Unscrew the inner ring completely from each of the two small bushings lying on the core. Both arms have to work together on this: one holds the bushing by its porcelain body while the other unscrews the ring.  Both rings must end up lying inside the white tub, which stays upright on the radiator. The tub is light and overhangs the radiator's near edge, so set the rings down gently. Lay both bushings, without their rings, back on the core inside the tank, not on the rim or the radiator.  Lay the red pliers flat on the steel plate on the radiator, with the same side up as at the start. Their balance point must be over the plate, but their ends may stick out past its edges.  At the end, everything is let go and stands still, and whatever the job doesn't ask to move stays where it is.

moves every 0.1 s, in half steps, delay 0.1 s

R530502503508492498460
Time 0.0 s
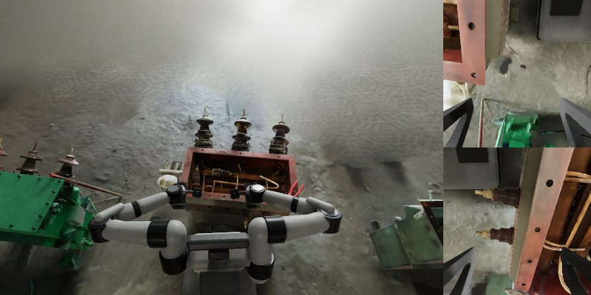C556 R540802367501600501495499600089e598713315 L449800365499600502506502400089e397714307

R561502509513484496460
R608504512522478491460
R633504519528474488480
R649506516527474486500
R651506515530474487500
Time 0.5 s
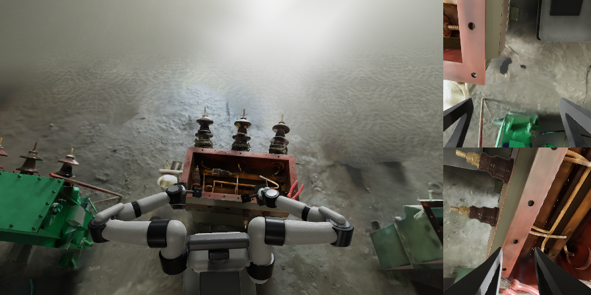C556 R557802370502598518473483595034e600705303 L449800365499600502506502400089e397714307

R647508508528472488500
R645510505526472488500
R642508506526472488500
R642508506526470488500
R636504507526470488500
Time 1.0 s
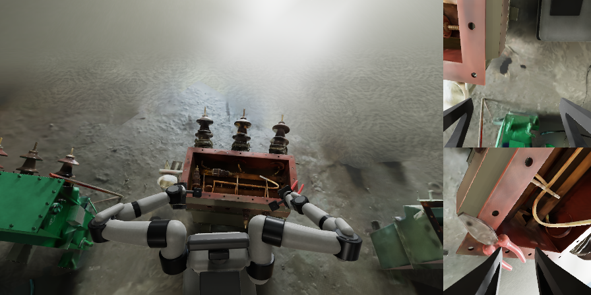C556 R590804375501590544446464576034e599698292 L449800365499600502506502400089e397714307

R630504503524472489500
R600506499517478493500
R571508500511482497500
R526508503506488500500
R499510502
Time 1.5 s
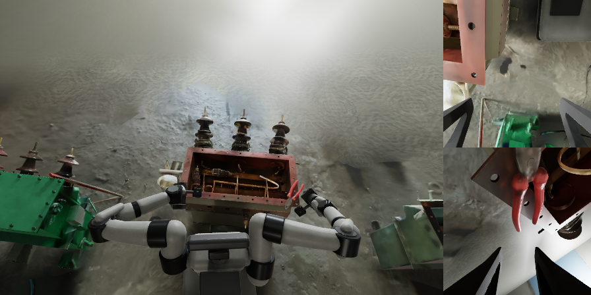C556 R617804376499581559430457557034e600700295 L449800365499600502506502400089e397714307

R488506502
R490506501
R490506501
R492504500
R496502501
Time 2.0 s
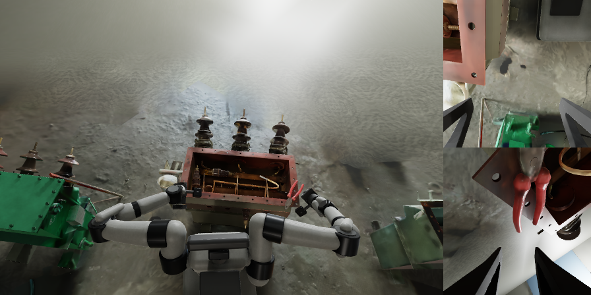C556 R616805377497581559430456556034e600701296 L449800365499600502506502400089e397714307

hold
hold
hold
hold
R498524513500504500500
R496548528500508500500
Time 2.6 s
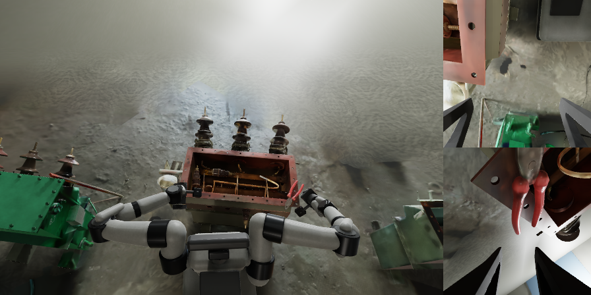C556 R616805377496581559430456556034e600702297 L449800365499600502506502400089e397714307

R490568536499510502500
R491572538498510501500
R497556532498508499500 Le507480504
R497540524 Le510476505
R505526517 L498494509
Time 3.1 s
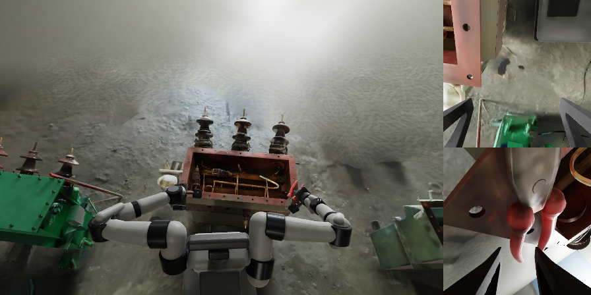C556 R613819385498581558433455559034e602713305 L449801363500600501506501400089e398713307

R508520514 L500496508
R504514507500504500466
R504506505500504500466 L501502498
R502504501500502500480 Le510480505
R501506502500502500481 Le510478505
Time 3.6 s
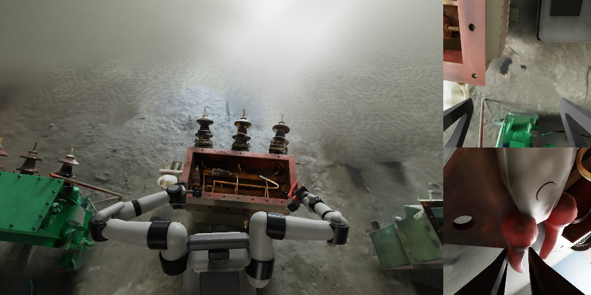C556 R614822387498581559433455560021e602717307 L449800364500600502505502400089e398711308

R501506502499502498481 L499496504
R502508501 L501498504
R493478496 L518488511505518496460
R484448488 L533472528511534495460
R458420473 L539464532513540494461
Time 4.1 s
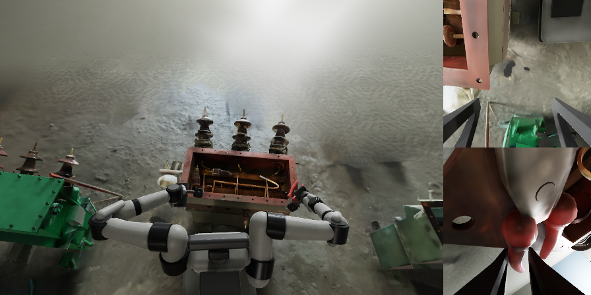C556 R613822387500581558433456560021e602715306 L452798367502600505497505400065e400708308

R449404467 L540466530513542494481e512468498
R457394461503506495490 L538468530513542494500e513468500
R454386457506508492490 L536464535515540495500
R427398472507498496490 L540464536515540495500
R413410488507490496490 L542464535513542494500
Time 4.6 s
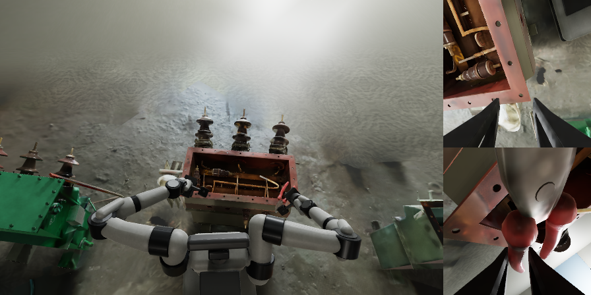C556 R591803376495582557433455559021e599699293 L463789375512598515460519410034e401703308

R405430516507482494490 L540464536513542494500
R395446533508478493490 L538466535513540494500
R389460548508472493490 L539466534512542492500
R369464558510468497490 L544466535514542492500
R361464558508466500490 L544466535514540492500
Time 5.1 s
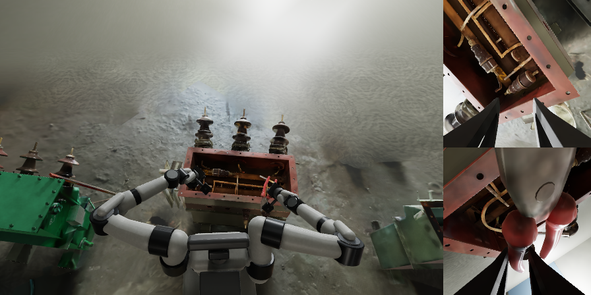C556 R565791380487580558421456543021e598696290 L474779385524595521431532436034e403703312

R362466554506464500490 L547470530512542492500
R364468553508464500490 L545468532512542492500
R364466553508466500490 L547468532512542490500
R369470550506466498490 L549468531512542490500
R374470552508468498490e474532589 L549468531512542492500
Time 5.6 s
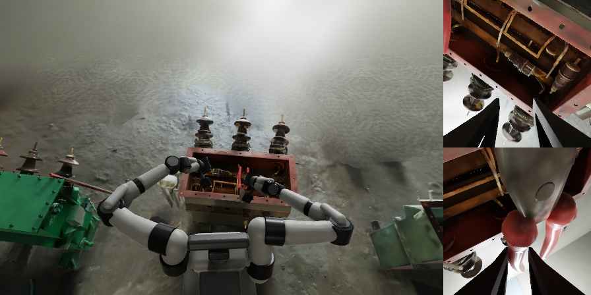C556 R532785393469578554412455515021e599706307 L484770394538590522414543471034e406706320

R396472544508474498490e470522574 L548470527510540493500
R416472533506480498490 L547472524508538491500
R458478521504490501490 L531484512504522493500
R489486514 L515496500499506496500
R504492507 L505502494
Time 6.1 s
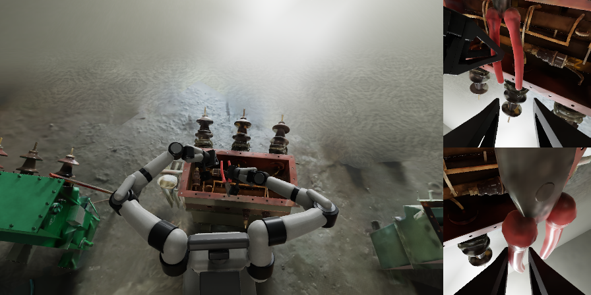C556 R512782400460577551411455498021e595712321 L493763400548586518412548500034e411710330

R504490507 L503502495
R504490505 L503502495
R504490505 L503502495
R504492505 L503502495
R504494505
R503496503
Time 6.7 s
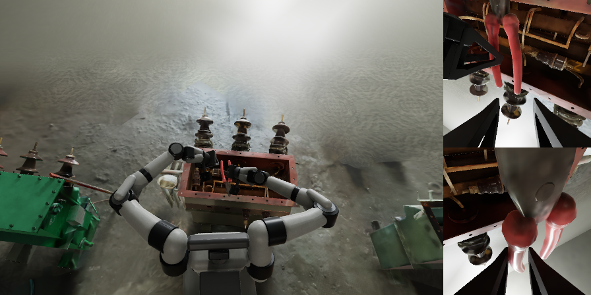C556 R512781400460576551411455498021e595712321 L493764400548586517413549499034e411710330

R502496501
hold
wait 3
L514524504501498498500
L525548507503496497500
L531570507501494498500
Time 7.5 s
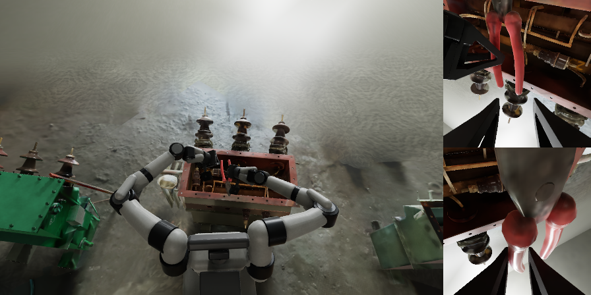C556 R512781400460576551411455498021e595712321 L495766401548585519413550499034e412711331

L537576504501494496500
L533554505
L525538501
L518528505
L513524509
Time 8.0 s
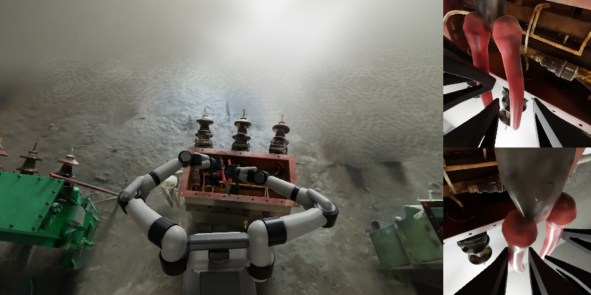C556 R512781400460576551411455498021e595712321 L502779402550584521414552497034e414720334

L507520504500498500466
L504512501500498500466
L501506502500500500481
L499506502500500500482
L498506501500500500482
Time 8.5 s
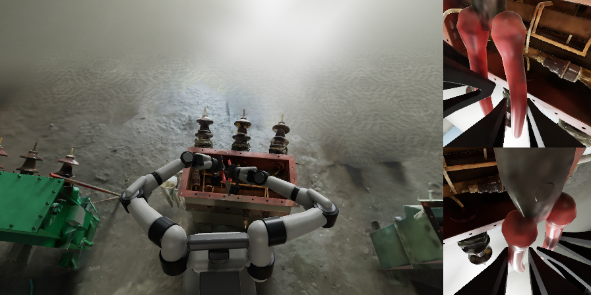C556 R512781400461576551411455498021e595712321 L503781403550584521415552497020e416722336

L498504501
L498504501
L498504501
L498504501
hold
L496502501
L496502501
R498498499500500500515
R499496498500500500515
R512472484500500500513
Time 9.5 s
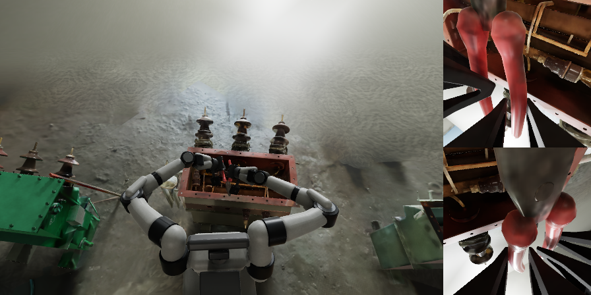C556 R512780400461576551410456498027e595711321 L503783403550584521415552497020e416722336

R530456466 L504492499
R565454493496506499535 L507486502
R586462529492510500535 L503488503
R559520549477536507521 L470492511502484499490
R519578544463556515500 L436498517500466500490
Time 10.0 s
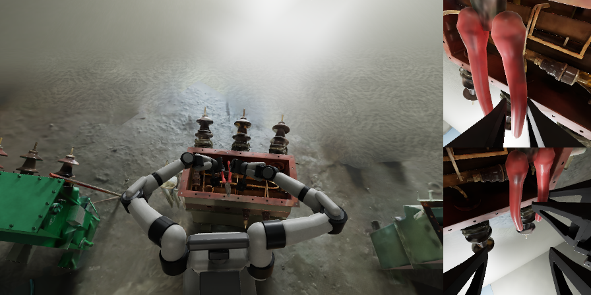C556 R521768402461576552412452504066e596705315 L502784403549584522414551495020e415722335

R479618529452558521500 L394508521501450502490
R461624522451556523500 L373516521499442504490
R464616525452558521500 L363516522499436504490
R464612527452558521500 L363514524499436502490
R462612526452556523500 L366516519497438503490
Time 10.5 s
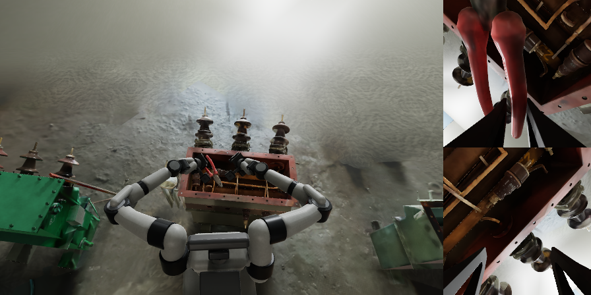C556 R520789413471587541441451564068e591719329 L474785411532584543426551456020e405717323

R458614521452556523500 L366518519497438503490
R457616517452556523500 L370518518499438502490
R453614516453556524500 L372518517499438502490
R455602511458548521500 L372520519499438502490
R457590502461538518500 L369522522499440502490
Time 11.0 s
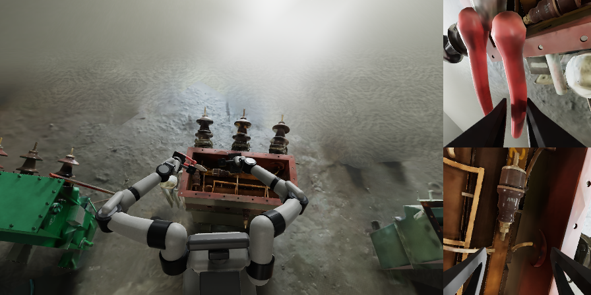C556 R515812424470592524494473596068e578739341 L441787417504585553461550422020e401715317

R466556491476520511500 L373538536499446502490
R476528484489504505500 L386552545499454502490
R485516484494498502500 L421584551498470501490
R485514484494498502500 L445604554498484501490
R485514484494498502500 L466610560
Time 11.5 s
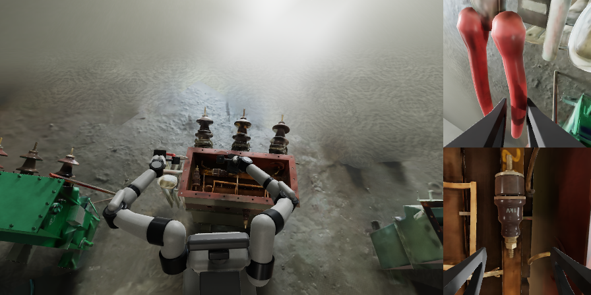C556 R512820426467593518509483598068e572746344 L410800427480585548495548413020e404724323

R485514486494498502500 L480614558
R488512487 L492588548
R493508490 L496568537
R498506494 L505532524
R501506496 L512508511
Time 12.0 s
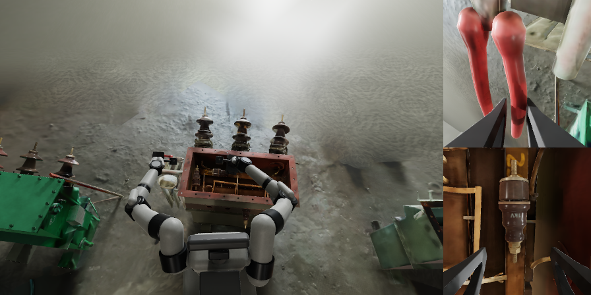C556 R510820425466593517508485599068e571747344 L403823438479586547496547412020e414741334

L508496506
L506494507
L506494505
L506494505
L506494505
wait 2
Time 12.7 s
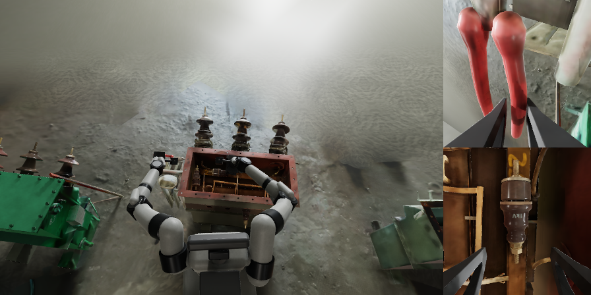C556 R510821424466593516508486599068e571747344 L404823439480586548496548412020e416742335

hold
hold
hold
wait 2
R490528503 L502526499
R483556507 L502552499499500498490
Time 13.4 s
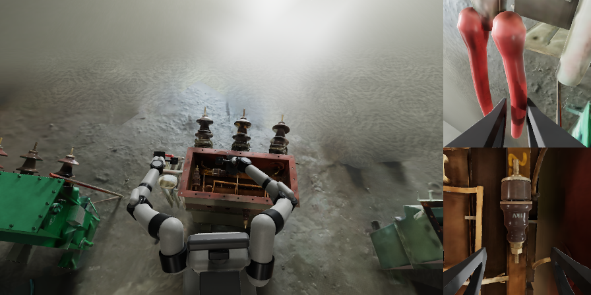C556 R510822424467593516508486599068e570748344 L404823440480585549495549413020e416742335

R473576508501498504500 L517564493496498495490
R470578511504500505500 L530562487496498495490
R475556514 L539546490
R476538511 L537524499
R482522516 L519516501
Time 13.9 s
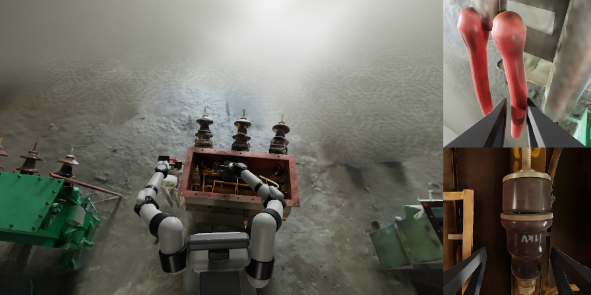C556 R506840424465593514509489599068e561756345 L409834439481586548496548412020e421748337

R486516517 L510520497
R493508512504500501460 L502522493
R496500507504498501460 L493516492
R499496511504500501460 L492510494498496501514
R495498504502498501460 L495508497500498500512
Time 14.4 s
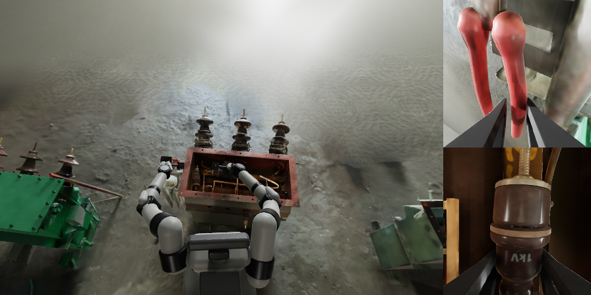C556 R504843427465592516509487599041e557758346 L412836439481586548495548413020e423750338

R495500504502498501460 L497508497499498498510
R495500504502498501460 L495512491
R497472503 L501492475
R497444503 L505470461
R496416499 L502444458496498501536
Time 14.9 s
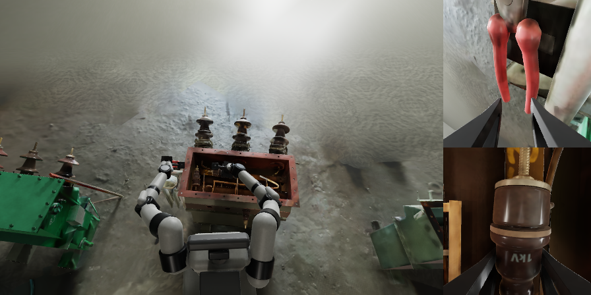C556 R502842425464592514508488599041e558757346 L414833438482585549496549413030e420748336

R512394513506502498490 L488432460497496503536
R527368519510490497490 L486414454499498502523
R521354508509474502490 L489400449498500501505
R515364502508450506490 L525410472515520500500
R516380504508434506490 L562426498532536501500
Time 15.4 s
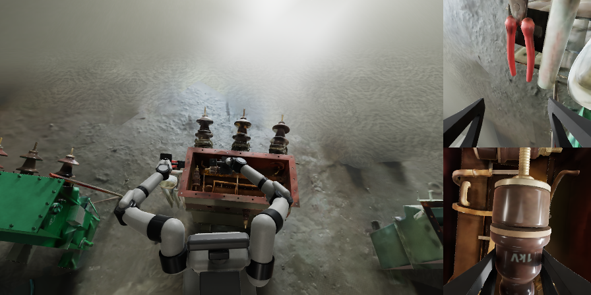C556 R500819420460591507493490599041e567748346 L417811430483583553493552415065e407734327

R520392503508432506490 L601468503537550499500
R523394508510434505490 L619496500539556499500
R524406510510442505490 L616494488541554498500
R515416508508452506490 L615488474541552496500
R498446509506474505490 L616478455543554496500
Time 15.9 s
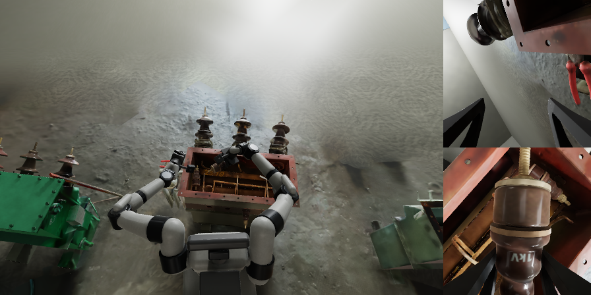C556 R503797417457589483441486579041e570738347 L444797432515555582461580453065e404731322

R481466508506490505490 L608474443543552498500
R481474508506496505490e493478506 L598480423540552501500
R492476509507498504490e497474505 L593480412539550503500
R492472515507500504490 L579486401535548504500e485520471
R494470516507500504490 L572490397530546503500e484524467
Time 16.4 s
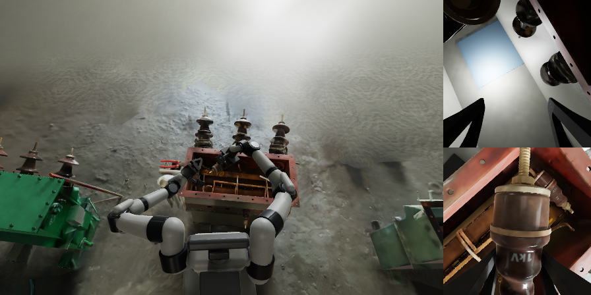C556 R503795416458589479434487574041e568736349 L472787416556520580451587512065e403733319

R497478511505500503490 L548502415522534504500
R497490503 L532506434516524504500
L516508464507512502500
Re498486501 L504510484
Re498488501 L497510497
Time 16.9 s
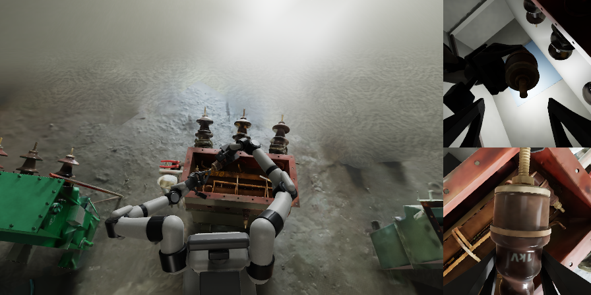C556 R502792418457588481434484574041e568734349 L483784400574509567455581538065e400736315

R503498503 L497510497
R503498503 L497510497
R504504501 L497510497
R504504501 L497508497
L498506499
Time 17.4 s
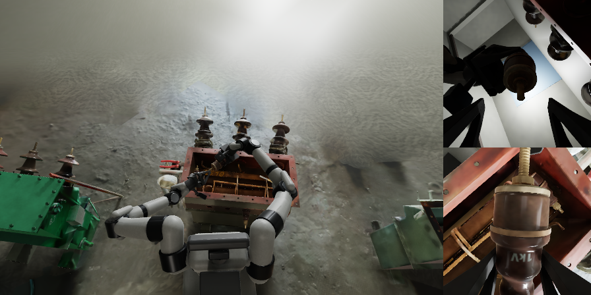C556 R502792418457588482434483574041e568733349 L483785400573509567455581538065e400736315

hold
hold
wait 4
L521506523498504501500
L541510546497508503500
L547504553499506502500
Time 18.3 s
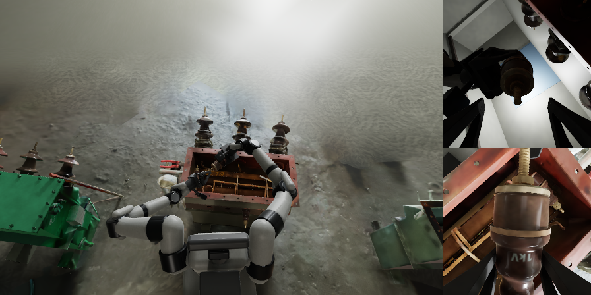C556 R502792418457588482434483574041e568733349 L484787402574511566455581537065e401738316

L542498542500506500500e521542523
L533498532e516542512
L526504524
L519514507496500501460
L510504505500500500460
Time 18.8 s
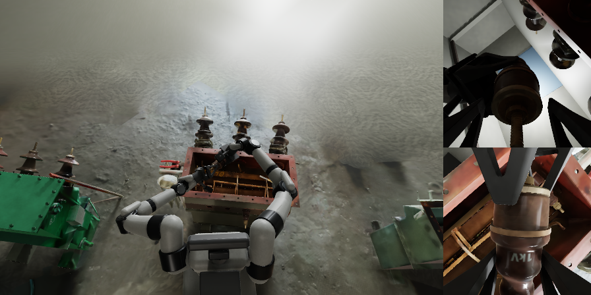C556 R502792418457588482434483574041e568733349 L493787410576512564456581538058e406746322

L503500503500500500460e501516496
L501498504502500499460e501516496
L499502504500500500460
L501500504500500500460
hold
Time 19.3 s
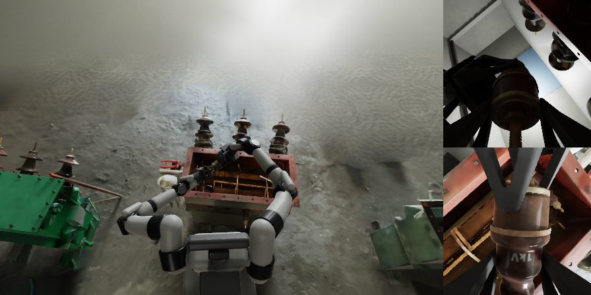C556 R502792418457588482435483574041e568733349 L493788411576512564456582537047e406748321

hold
L496498499486498488490
L492496494469494474490
L489496493447490455490
L488500493431488443490e489530472
L490500495427488438490e491538469
L489502491427486436490
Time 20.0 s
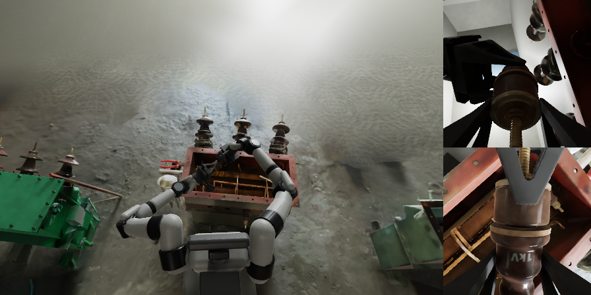C556 R502792418456588482435483574041e568733349 L492787410576512564488599496047e405751318

L488508489425488439490
L486504489425488439490
R502502501 L486504489426488441490
R502502501 L487504491426488441490e490514474
R502502501 L487504491427488438490e491512476
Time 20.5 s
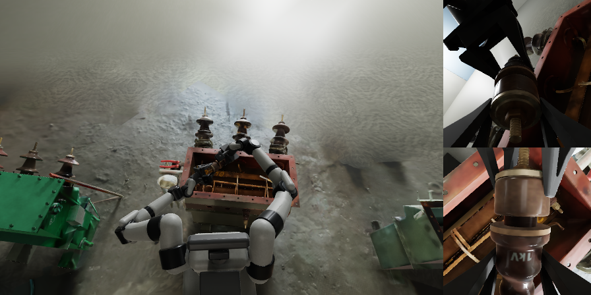C556 R502792418456588482434483574041e568733349 L490788409576512564543565437047e404755314

L490502488427488438490
L491502490426490441490
L491500490426488441490
L491498492444490452490
L494498493458494465490
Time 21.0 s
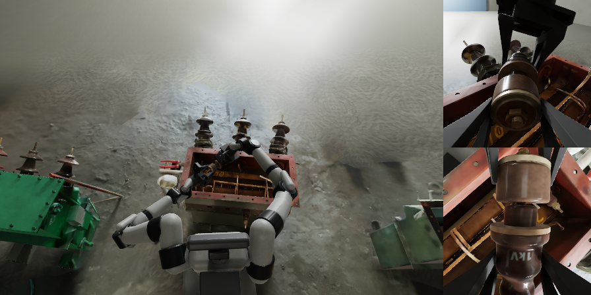C556 R502792418457588482435483574041e568733349 L488789407575512565566483427047e402756310

L497496497478498484490
L498496499
L498496499
L498496499
L498496499
L498496499
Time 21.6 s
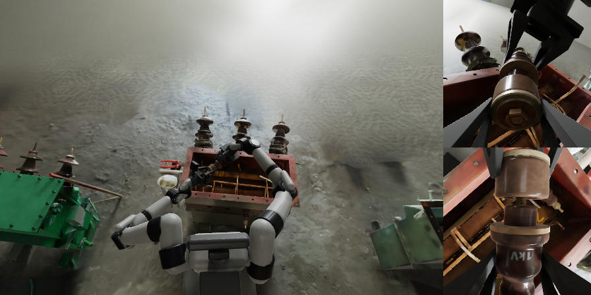C556 R502792418457588482435483574041e568733349 L488789406575513564564465432047e401755309

L500496500
L500496500
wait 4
L486496488
L472494477
L458496471
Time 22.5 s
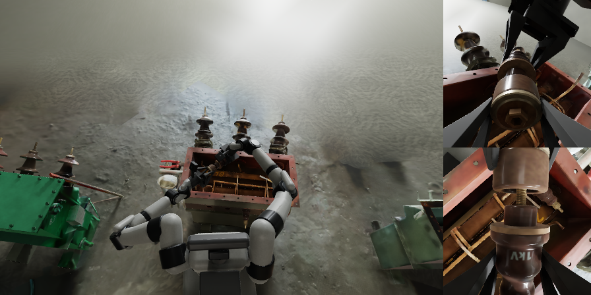C556 R502792418457588482435483574041e568733349 L487788404576513564564466431047e400753307

L453496468
L449494463
L446494460
R503522510500524500490e508490493 L465498467507510510490
R503542518500548500490e517494489 L484504474515524521490
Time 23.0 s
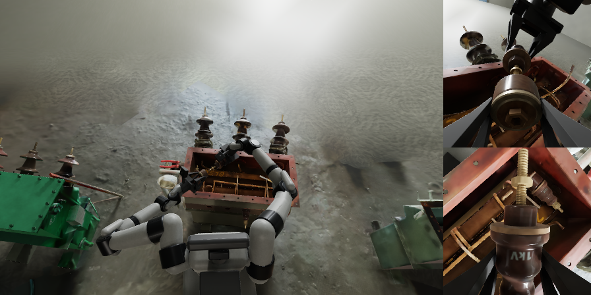C556 R501792419456588483437483576041e568733349 L476786395577513563563468429047e394742301

R507556523501562498490 L504504484522538531490
R513556530501568498490 L508508493525544541490
R512570528501568498490 L499518504524544545490
R508588521500566500490 L496524507522544546490
R503606510500544500490 L475544514517540551490
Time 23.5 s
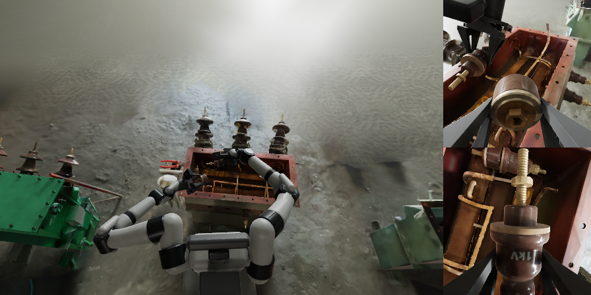C556 R504808426456589510488483598041e570736347 L477790390588531535537499407047e393738303

R485616498499520502490 L464552519514538554490
R471596494 L442558530509534558490
R475566499 L429558536506528561490
R476524505505496503490 L409556544502520562490
R475498507505496503490 L403554546499516559490
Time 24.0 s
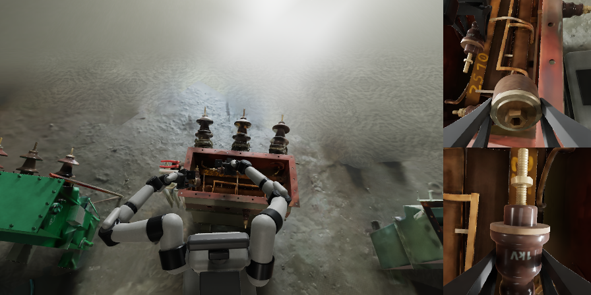C556 R507832425459590514505487599041e565748347 L462806394568573512499516401047e396739310

R477488507505496503490 L394550544494508558490
R479488506 L395544540492502557490
R483490505 L397532539491498553490
R483490507 L395524540490494549490
R485492505 L417518531492496538490
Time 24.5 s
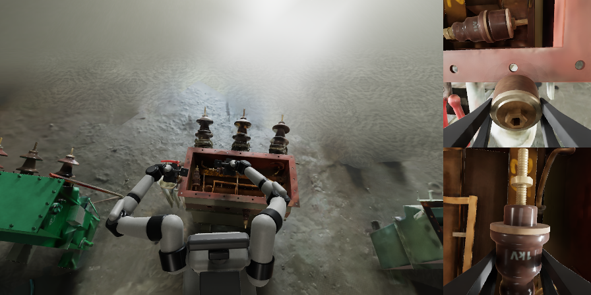C556 R505832426458590515505486599041e564749347 L433817405523597503489506401047e401739319

R490492503 L442514524494496529490
R497496503 L476510511496498514490
L497504505
hold
hold
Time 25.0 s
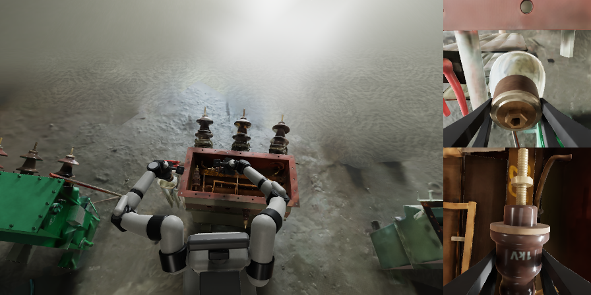C556 R504831426458589516504485599041e564749347 L423819408506600500490501400047e404739323

hold
hold
hold
hold
hold
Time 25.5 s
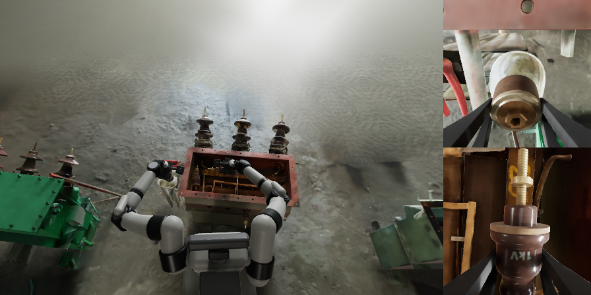C556 R504831426458589516504484599041e563749347 L423819408506600500491500400047e404740324

hold
L502530499500502500490
L502560499500504500490
R500524500499500504490 L504570499
R500546500500500508490 L507570494498504501490
R503558495498502509490 L506550498
R507558488495502506490 L505536503
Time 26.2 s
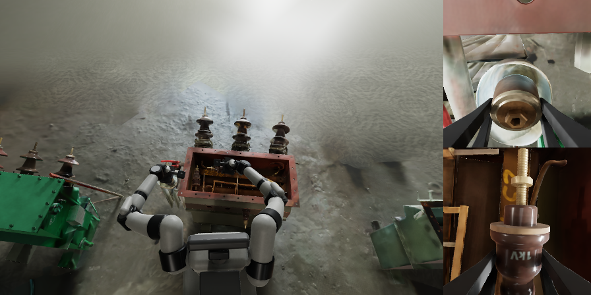C556 R503834428454587517503482598041e562751347 L423833408505600498488499401047e407745326

R501544489 L504528505
R498528499 L499528504
R494514500 L499518502
R498510494 L501508502
R505510494498502501514 L499502504502500499514
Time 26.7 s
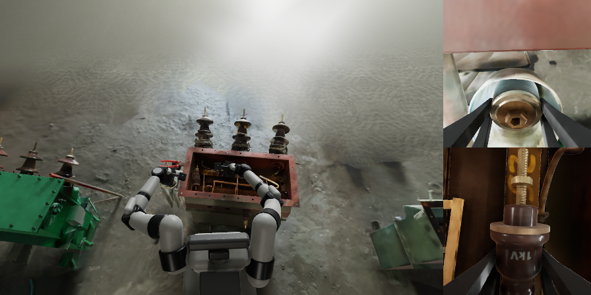C556 R503842427453587516504484599041e558756347 L424839408505600498488499401047e410749327

R505510494498502501510 L497502505504500499510
R505510494498502499509 L497502505504500499508
R503516491 L496502501
R517490487 L495470504
R531464485 L492440502
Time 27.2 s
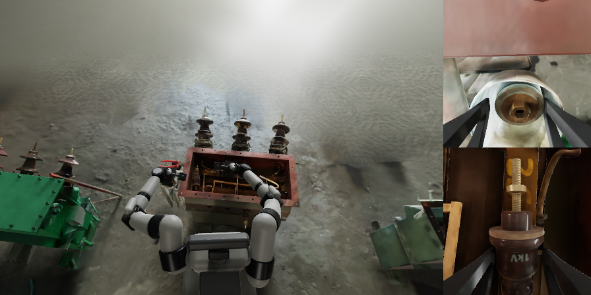C556 R502841427452586517504483598050e559755347 L424839408506600499488500401055e410748327

R552444485499498496500 L492416502
R574442488502500491500 L491408505
R570432481506488484518 L529426512507496494506
R552422472510474478518 L565444520512490486506
R542404473515466475511 L605464531520488477500
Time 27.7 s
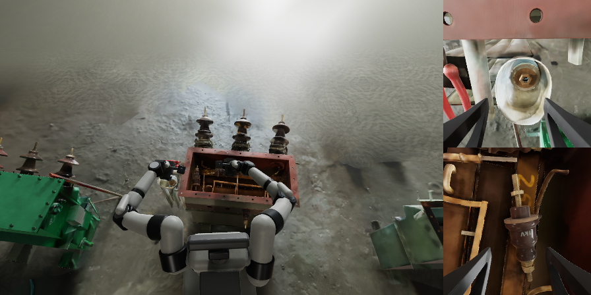C556 R505824423452587516493478597062e571744344 L427819411509600504491504401058e405740325

R539396476521462473500 L623478534523488472500
R538396474521460473500 L634484535522482468500
R538400472521460471500 L634480535522476468500
R538400474521460471500 L630466538525468465500
R536396475521460471500 L630460538526464461500
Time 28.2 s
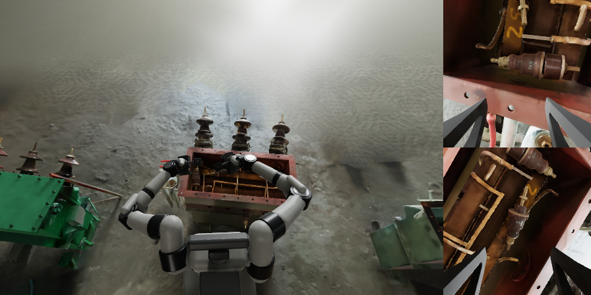C556 R506797415464592517453466581068e580724341 L457812421530592527512525404060e409747326

R536396475521462473500 L605470529523452460500
R534396473521460473500 L584480521518444461500
R534398475521460471500 L550502506510436464500
R533398478521462473500e518446461 L528514496506434465500
R530396476522464475500e517450459 L494542479498432471500
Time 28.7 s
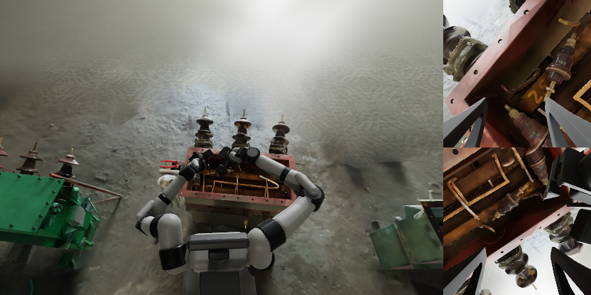C556 R507769407475594524418467547068e583706334 L477805428534573560564529429060e421768324

R531396478523464472500 L475562466492430473500
R530414483518470476500 L458582450487434479500
R528428489516478483500 L450596438482438482500
R528468496507492489500 L454586443481450487500
R528494502502504493500 L466564456486462489500
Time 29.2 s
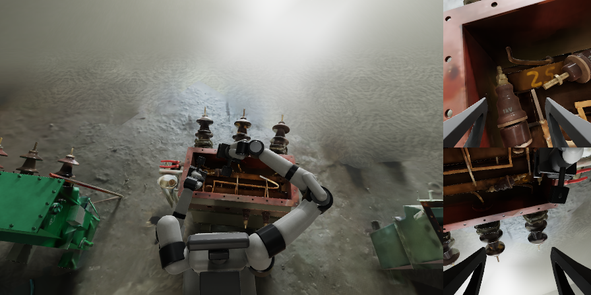C556 R507747402481592533404475513068e584696327 L467822418508574567596512475060e441790311

R526506503499506496500 L484528480494482493500e547520476
R524506503499506496500 L491508492499494498500e526510488
R525506505499506496500 L497498497
R525506505499506498500 L493500498
R518504503 L493502498
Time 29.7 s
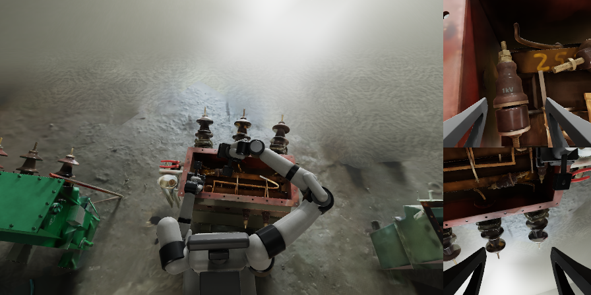C556 R509746402483593534404477513068e584695327 L465828414504576564599507485060e450794306

R511504503 L493502498
R504504499 L493500498
L496498499
hold
hold
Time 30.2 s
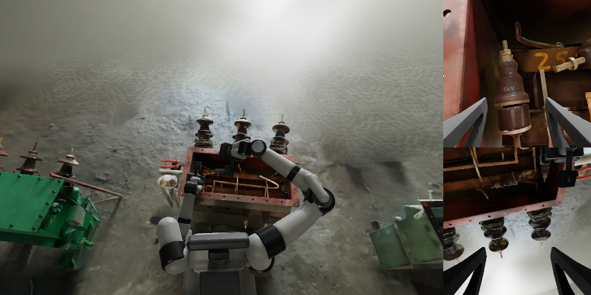C556 R510746402484593534404477515068e585695326 L464828414503576564599507486060e451794306

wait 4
L497526490486492510500
L494550481473484523500
L501558481473486523500
L504548486480490518500
L500538492487494512500e546498507
L500534494492496509500e542500502
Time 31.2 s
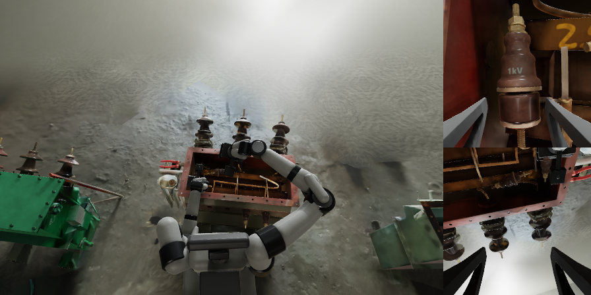C556 R511747402484593534404478515068e585695326 L461838411483584551597522496060e458794310

L505528496495496504500
L500532492495496506500
L497518497499498504460
L500508500500500500460e522500496
L500506500500500500460e524500495
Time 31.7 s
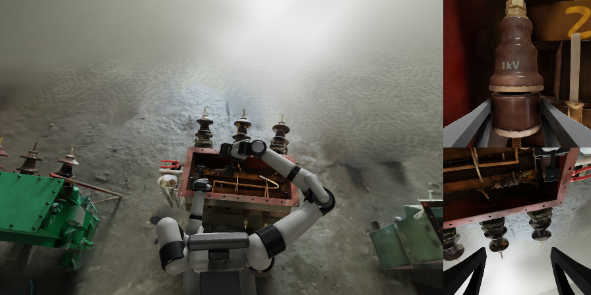C556 R511747402484593534404478515068e585695326 L461843410478585548596526498047e464794310

L501508498499500498460
L503508497499502498460
L501510498
L508486500498504494490e502500501
L516462504498508488490e493498506
L522436516500518473490
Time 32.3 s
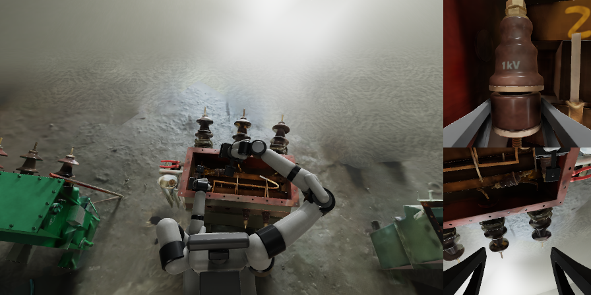C556 R511747402484593534404478515068e585695326 L461843409481586547597524497047e465793310

L527418534505528461490
L520394554511532453490
L517386557514534448490
L530380539514532444490
L547380517514530444490
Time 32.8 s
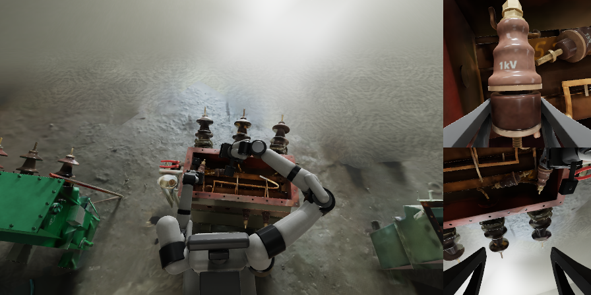C556 R511747402484593534404478515068e585695326 L468826415529584546595482473047e451791314

L569380494516524447490
L579382477515516454490
L584386467515512454490
L587390463515512452490
L585388464515512452490
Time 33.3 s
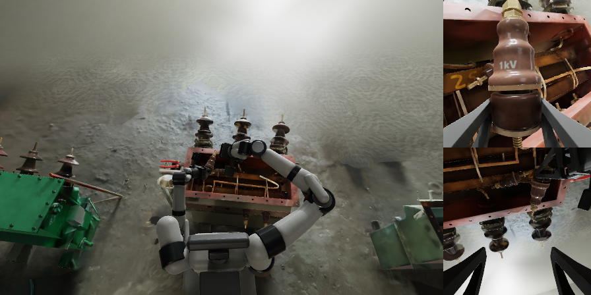C556 R511747402484593534404478515068e585695326 L484800410567558547575449457047e451792313

L585384464515512452490
L583384465515512454490
L581386463515512454490
L566408470512510463490
L553424476510510472490
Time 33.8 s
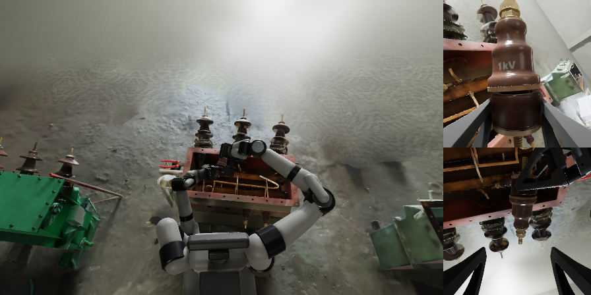C556 R511747402484593534404478515068e585695326 L502777401585525546548430447047e464794309

L530452487508506485490
L519468492508504491490
L510476497507504496490
L510476497507504496490
L510472497507504496490
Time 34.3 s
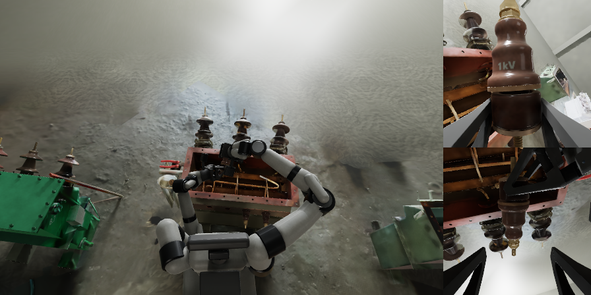C556 R511747402484593534404478515068e585695326 L506773399588517545542427446047e469794308

L510472497507504496490
L510476499507504496490
L508482500505502496490
L502492499
hold
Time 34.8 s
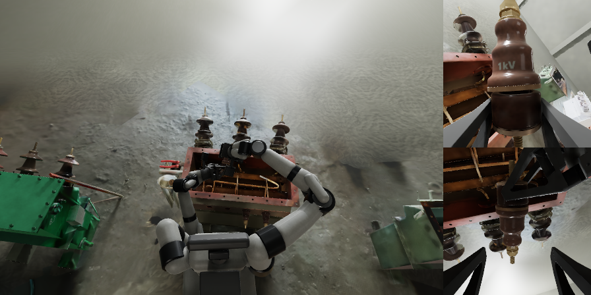C556 R511747402484593534404478515068e585695326 L508770399589514544540428443047e469794309

hold
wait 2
R500524513496500501500
R501550525492500502500
R500570534490498503500
R481574527489492503500
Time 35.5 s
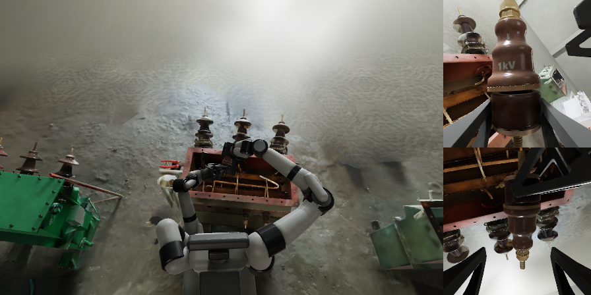C556 R514752406485593532404478519068e585698328 L508769399589514544540428443047e469794309

R474556516491492505500
R474540510495494504500
R473526506499494502500 Le484502501
R473520506501494502500 Le481502499
R478514502501496502460 L497510505
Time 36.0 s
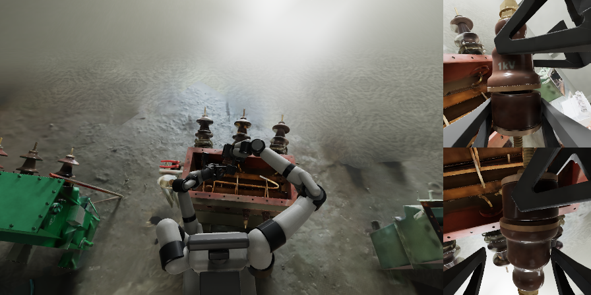C556 R513764410484595528404478518068e583704334 L509768398589513543538428442047e468794309

R479508500499496502460 L492512509
R481502499499496502460 L495504506
R490504501500498500460 L493504506
R490504501500498500460 L495504506
R490506501500498500460 L495504506e475502501
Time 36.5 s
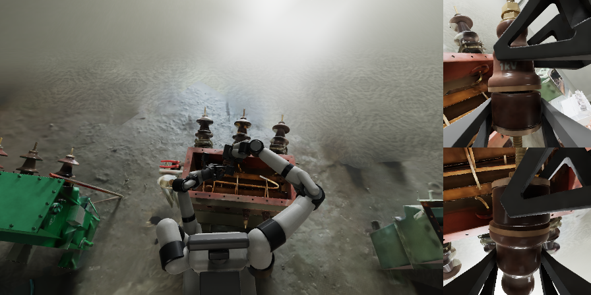C556 R512765410482594528404477517041e582705335 L508769398589513543538428442047e466794309

R492504502500496506490 L496502501496502495490e471502500
R494502502501494510490 L497502497495506489490
R497500503505490515490 L499500496495510483490
R499496502506488521490 L502498493495514476490
R505494503508488527490 L505498490490520467490
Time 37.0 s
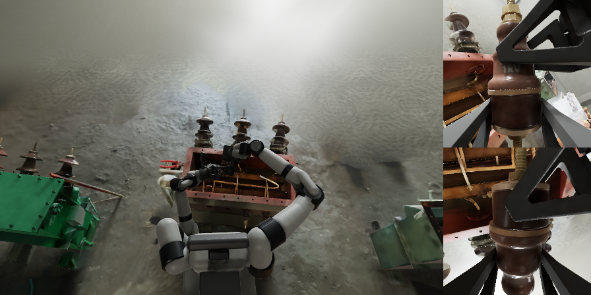C556 R509766411473592528405470511041e583707335 L507770399591508540531424443047e462794309

R507494504509486531490 L505498490489524462490e461498501
R506490507513482536490 L505498488486528454490e451498502
R508492506511482538490 L504500486486530452490
R509492508512482540490 L502502485483530451490
R509490510512482540490 L500504485483528451490
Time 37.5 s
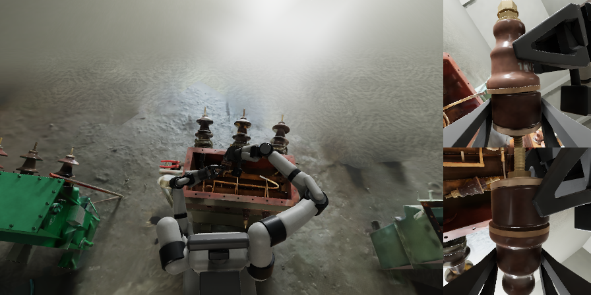C556 R508766411443577528419442492041e588714332 L507770398594475522489415449047e455793311

R509490510511484536490 L500504485484528455490e453488512
R514492511510484533490 L502504487485526458490e453484516
R511492509510488526490 L498502488486522469490
R507494510508490521490 L494502493488516474490
R500494506505492517490 L492498494491512478490
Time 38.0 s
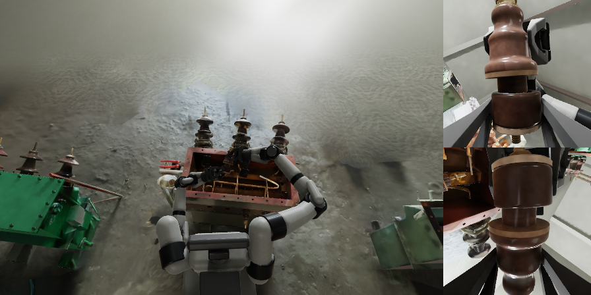C556 R510765412419554523441423476041e590723332 L508770396583445508451421464047e448791315

R503494511506494513490 L494500495492510481490
R505494509504498507490 L496502495495506489490e483492505
R505494511e500514500 L496502495496504495490e484496501
R505492509e502510499 L495498497
R503490510 L495500497495502497490
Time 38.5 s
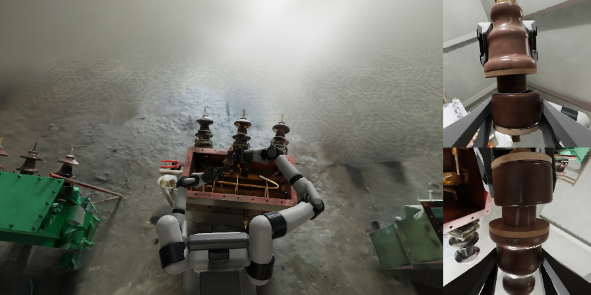C556 R510765412414547520449418472041e590728333 L507770396578438505443425468047e446789317

R502494508 L494500495495502497490
R502494508 L494500495495502497490
R502494508 L495500497
R504494507 L497500497
R504496507
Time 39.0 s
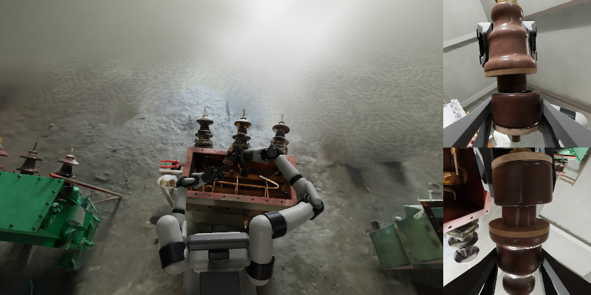C556 R509765412414547520449418472041e590729333 L507770396578438506442425469047e446789317

R504494507
R504494507
R504496507
R504494507
R504494507
R504494507
R504494507
R504494507
R504494505504500501490 L499500498495504491490
R502492506506498505490 L499502498493508483490
R502492508505496509490 L499502498493512477490
R502492506503496511490 L501502498494514479490
R502494506501496510490e495546504 L502502499495512483490
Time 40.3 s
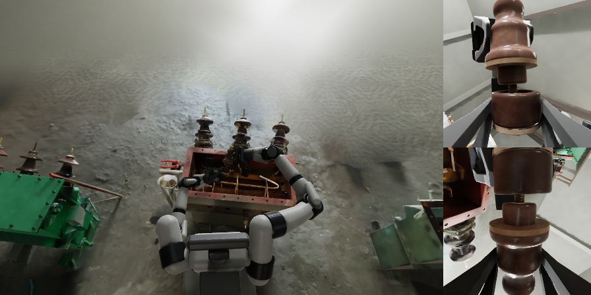C556 R510764412412544520452418469041e589730334 L506771395570428504431431477047e446788318

R501494504501496510490e495552504 L502502499495508485490
R493500498500496508490 L504504499498504492490
R486506489499494504490 L504504499e493494504
R489498491 L504498501e491494505
R489494491 L503498503
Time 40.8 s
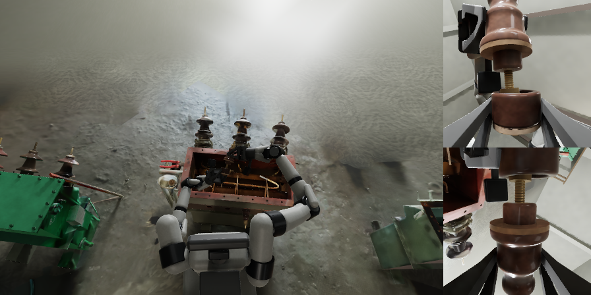C556 R511763415411541520455417467041e589736334 L506771394563422502423438483047e445786321

R489496491 L503500503
R491498492 L503502503
R492496494 L504502501
R494496495
R495496497 L504502499
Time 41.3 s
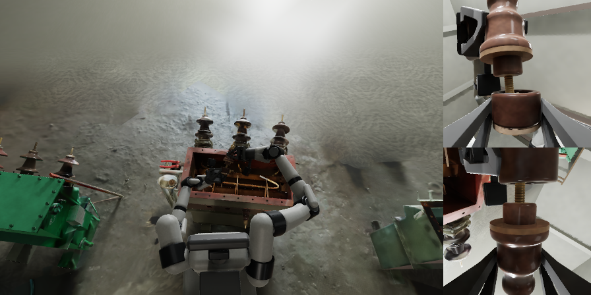C556 R511763414410540519456416467041e589737334 L506770395563422502424438482047e445785322

R497496497 L504504499
R498496499
hold
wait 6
R502490506 L498508494
R502484514 L496514487
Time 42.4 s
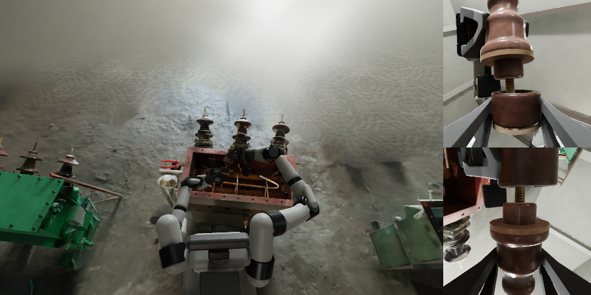C556 R510764414410540519456416467041e588737335 L506770395563422502424438482047e445785322

R506480525 L493516477
R510480533e479522519 L488518472
R512480534e475528522 L488520468
R508488535 L488518468
R497502547498514501490 L483530478508494514490
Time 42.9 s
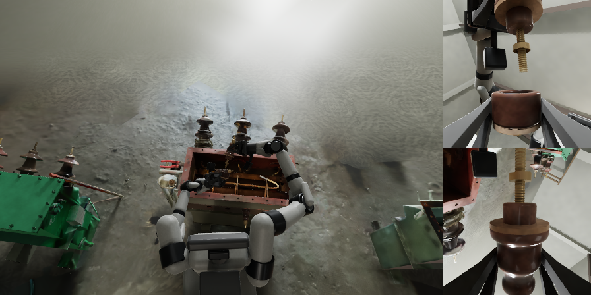C556 R512758419409538518458416466041e585740338 L506774389564423501424437482047e442787317

R487488567502528506490 L478542490519490528490e451488490
R467488585500550513490e493528498 L474554510528484546490e440474503
R457502592494564516490e493548490 L472554525536482556490
R467532572482564516490 L464552534541482561490
R486556556469562514490 L455550537543484560490
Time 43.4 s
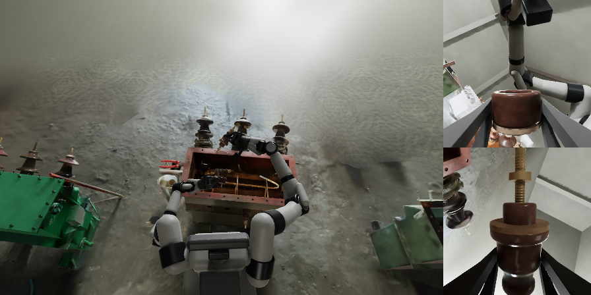C556 R506756438419531551456412484041e582745339 L502787390586449496452422459047e432784315

R500574535460558512490 L440550537545486560490
R506572521456554513490 L432548537546490557490
R505588494449546511490 L417548537546494557490
R505604474444542508490 L409546538548496557490
R505614455440538508490 L400542536548502557490
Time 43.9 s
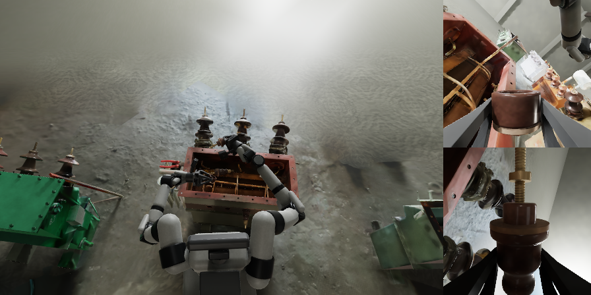C556 R507775444446548569471413538041e580757334 L486802398600501494496433426047e420775317

R502612445438534508490e494522487 L396538535548506557490e450442509
R498604430438530508490e497514490 L386532532546510555490e453436512
R494596418439526506490 L378536530544512558490
R490588409441520505490 L370534526542516558490
R487588402442516507490 L371530522540522557490
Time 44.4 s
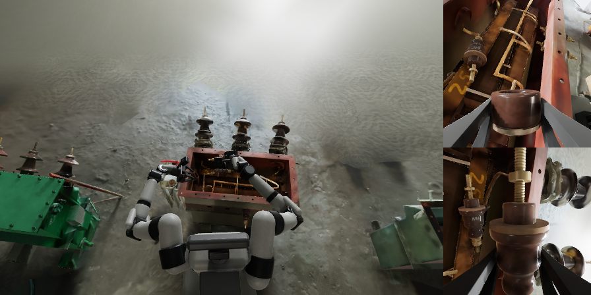C556 R507802428460578548494446584041e579762331 L460812406586552497513474404047e410763319

R482582399443514506490 L367526515536526556490
R483578401445514506490 L364524512532528557490
R485560421457510504490 L362518508527530555490e479450508
R486546438468508505490 L366514505526530553490e483450507
R490522467482504503490 L390506508523522543490
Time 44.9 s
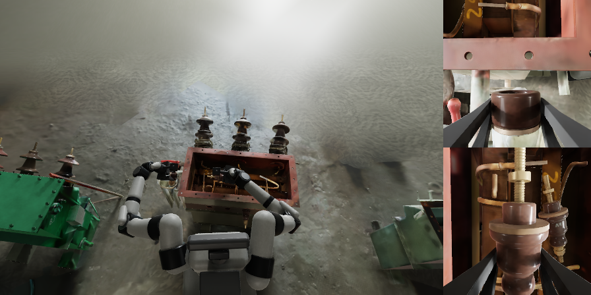C556 R504820406460590516508485599041e577767329 L428819409550587500490506401047e405753320

R495508485492500500490 L414502507516516533490
R496502493 L455500503507508517490
R498502494 L482498503
R496500495 L493494504
R499500496 L493494504
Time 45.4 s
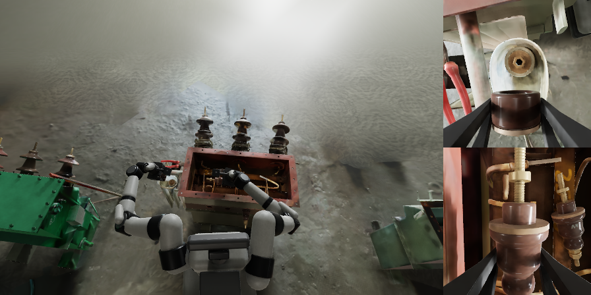C556 R504822403460591513509490599041e577768328 L415821409533594503477512403047e404749321

L493494504
L493494504
L493494504
L493494504
L495496504
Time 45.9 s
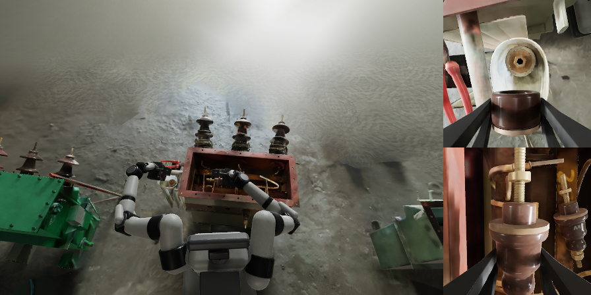C556 R503822403460591511509491599041e577768328 L414821409533594504478512403047e404749321

hold
hold
hold
R501526502499500504490 L498528501494496516490
R501552502500498506490 L496554501491492532490
R502568499500500508490 L510556499491496526490
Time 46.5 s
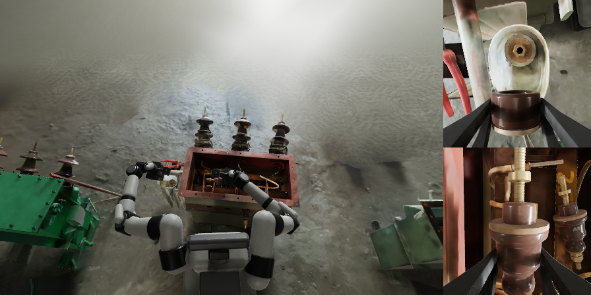C556 R503824404459590511508491599041e576769328 L410823410524597503481508402047e404749321

R500572492498500507490 L528544502495502512490
R497552497 L514536504498500507490
R497530503 L504536499
R497516509505500503490 L505536494
R500518506 L511532497
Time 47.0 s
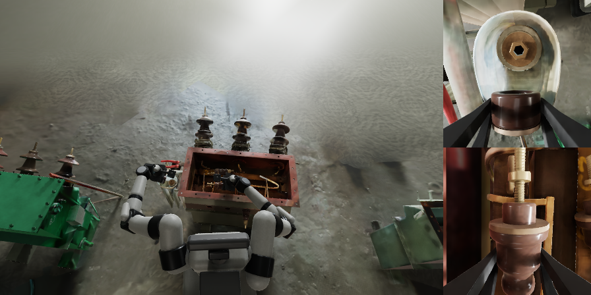C556 R504837402456589509508493599041e573774325 L412833410514599501481503402047e408753324

R501516502 L514522498
R500510500 L510514497
R498506501502502501514 L506508498498500501514
R500508500502502501509 L506508498498500501507
R500508500501500502508 L506508498499500498507
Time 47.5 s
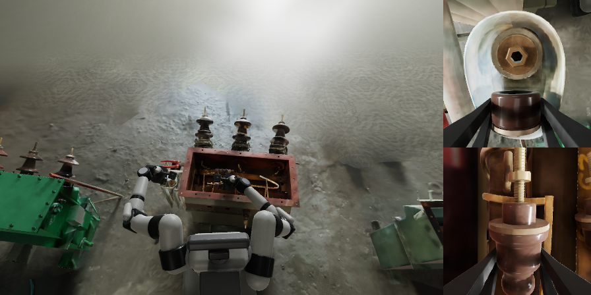C556 R504839403455589511508492599044e573774325 L413836410514599500481503402050e409754325

R501510498 L506506498
R516484491 L505478496
R531460486 L507452496
R547442484 L511430501
R568452484496504495500 L515428502
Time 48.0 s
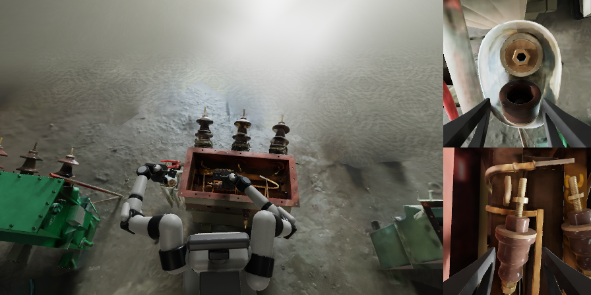C556 R502830404452587512507490599048e575773324 L413830411515599501481504402053e407752324

R566450476496502495500 L528434502
R561444473496502495500 L532440503
R558448472496502495500 L520470498e495470506
R555454473496502495500e550446485 L511496495e500478506
R539486478494500493500e533462492 L500508494
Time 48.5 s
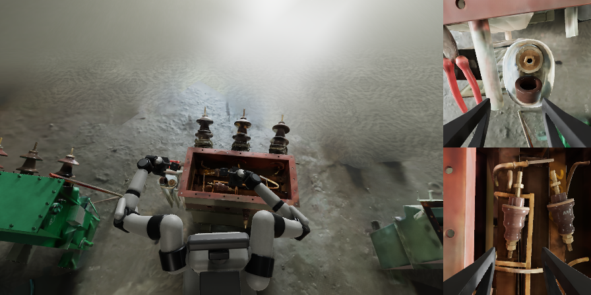C556 R513812400452587513508489599048e586765321 L419814413515599502480505402053e404744323

R530506489496502493500 L496510493
R521516492496502495500 L502512491
R520518490 L503512491
R518518490 L505508494
R518518490 L503504497
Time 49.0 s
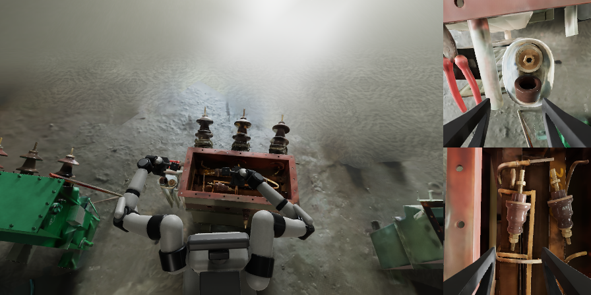C556 R515810399453587512507490599048e589761321 L418815413514599501480504402053e404743324

R515514494
R509508495
R503506497
R501504498
hold
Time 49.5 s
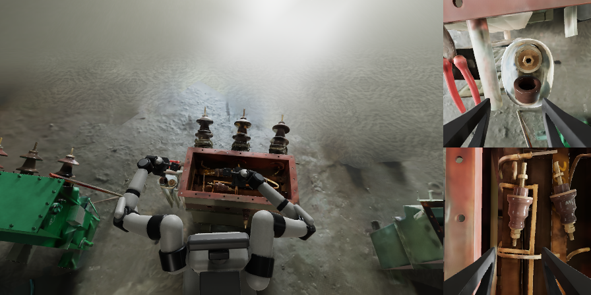C556 R516811399454588512507491599048e590760321 L419815413514599501481504402053e404743324

hold
hold
hold
hold
hold
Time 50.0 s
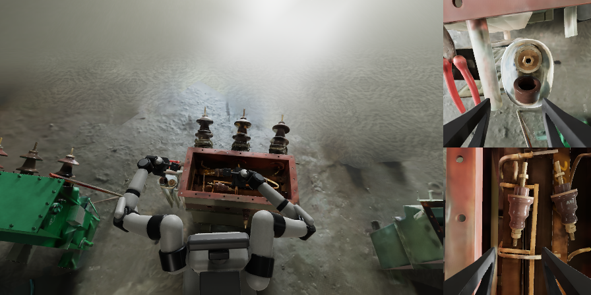C556 R516811398454588511507491599048e590760321 L419815413514599501481503402053e404743324

hold
hold
hold
hold
hold
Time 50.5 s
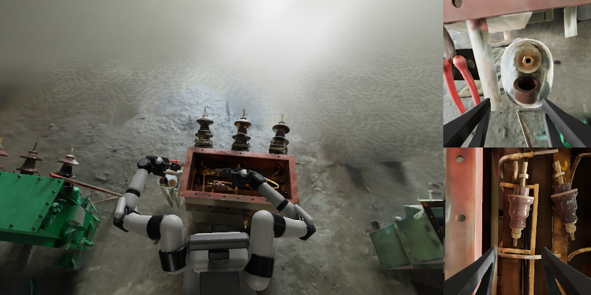C556 R516811398454588511508491599048e590760321 L419815413514599501481503402053e404743324

done
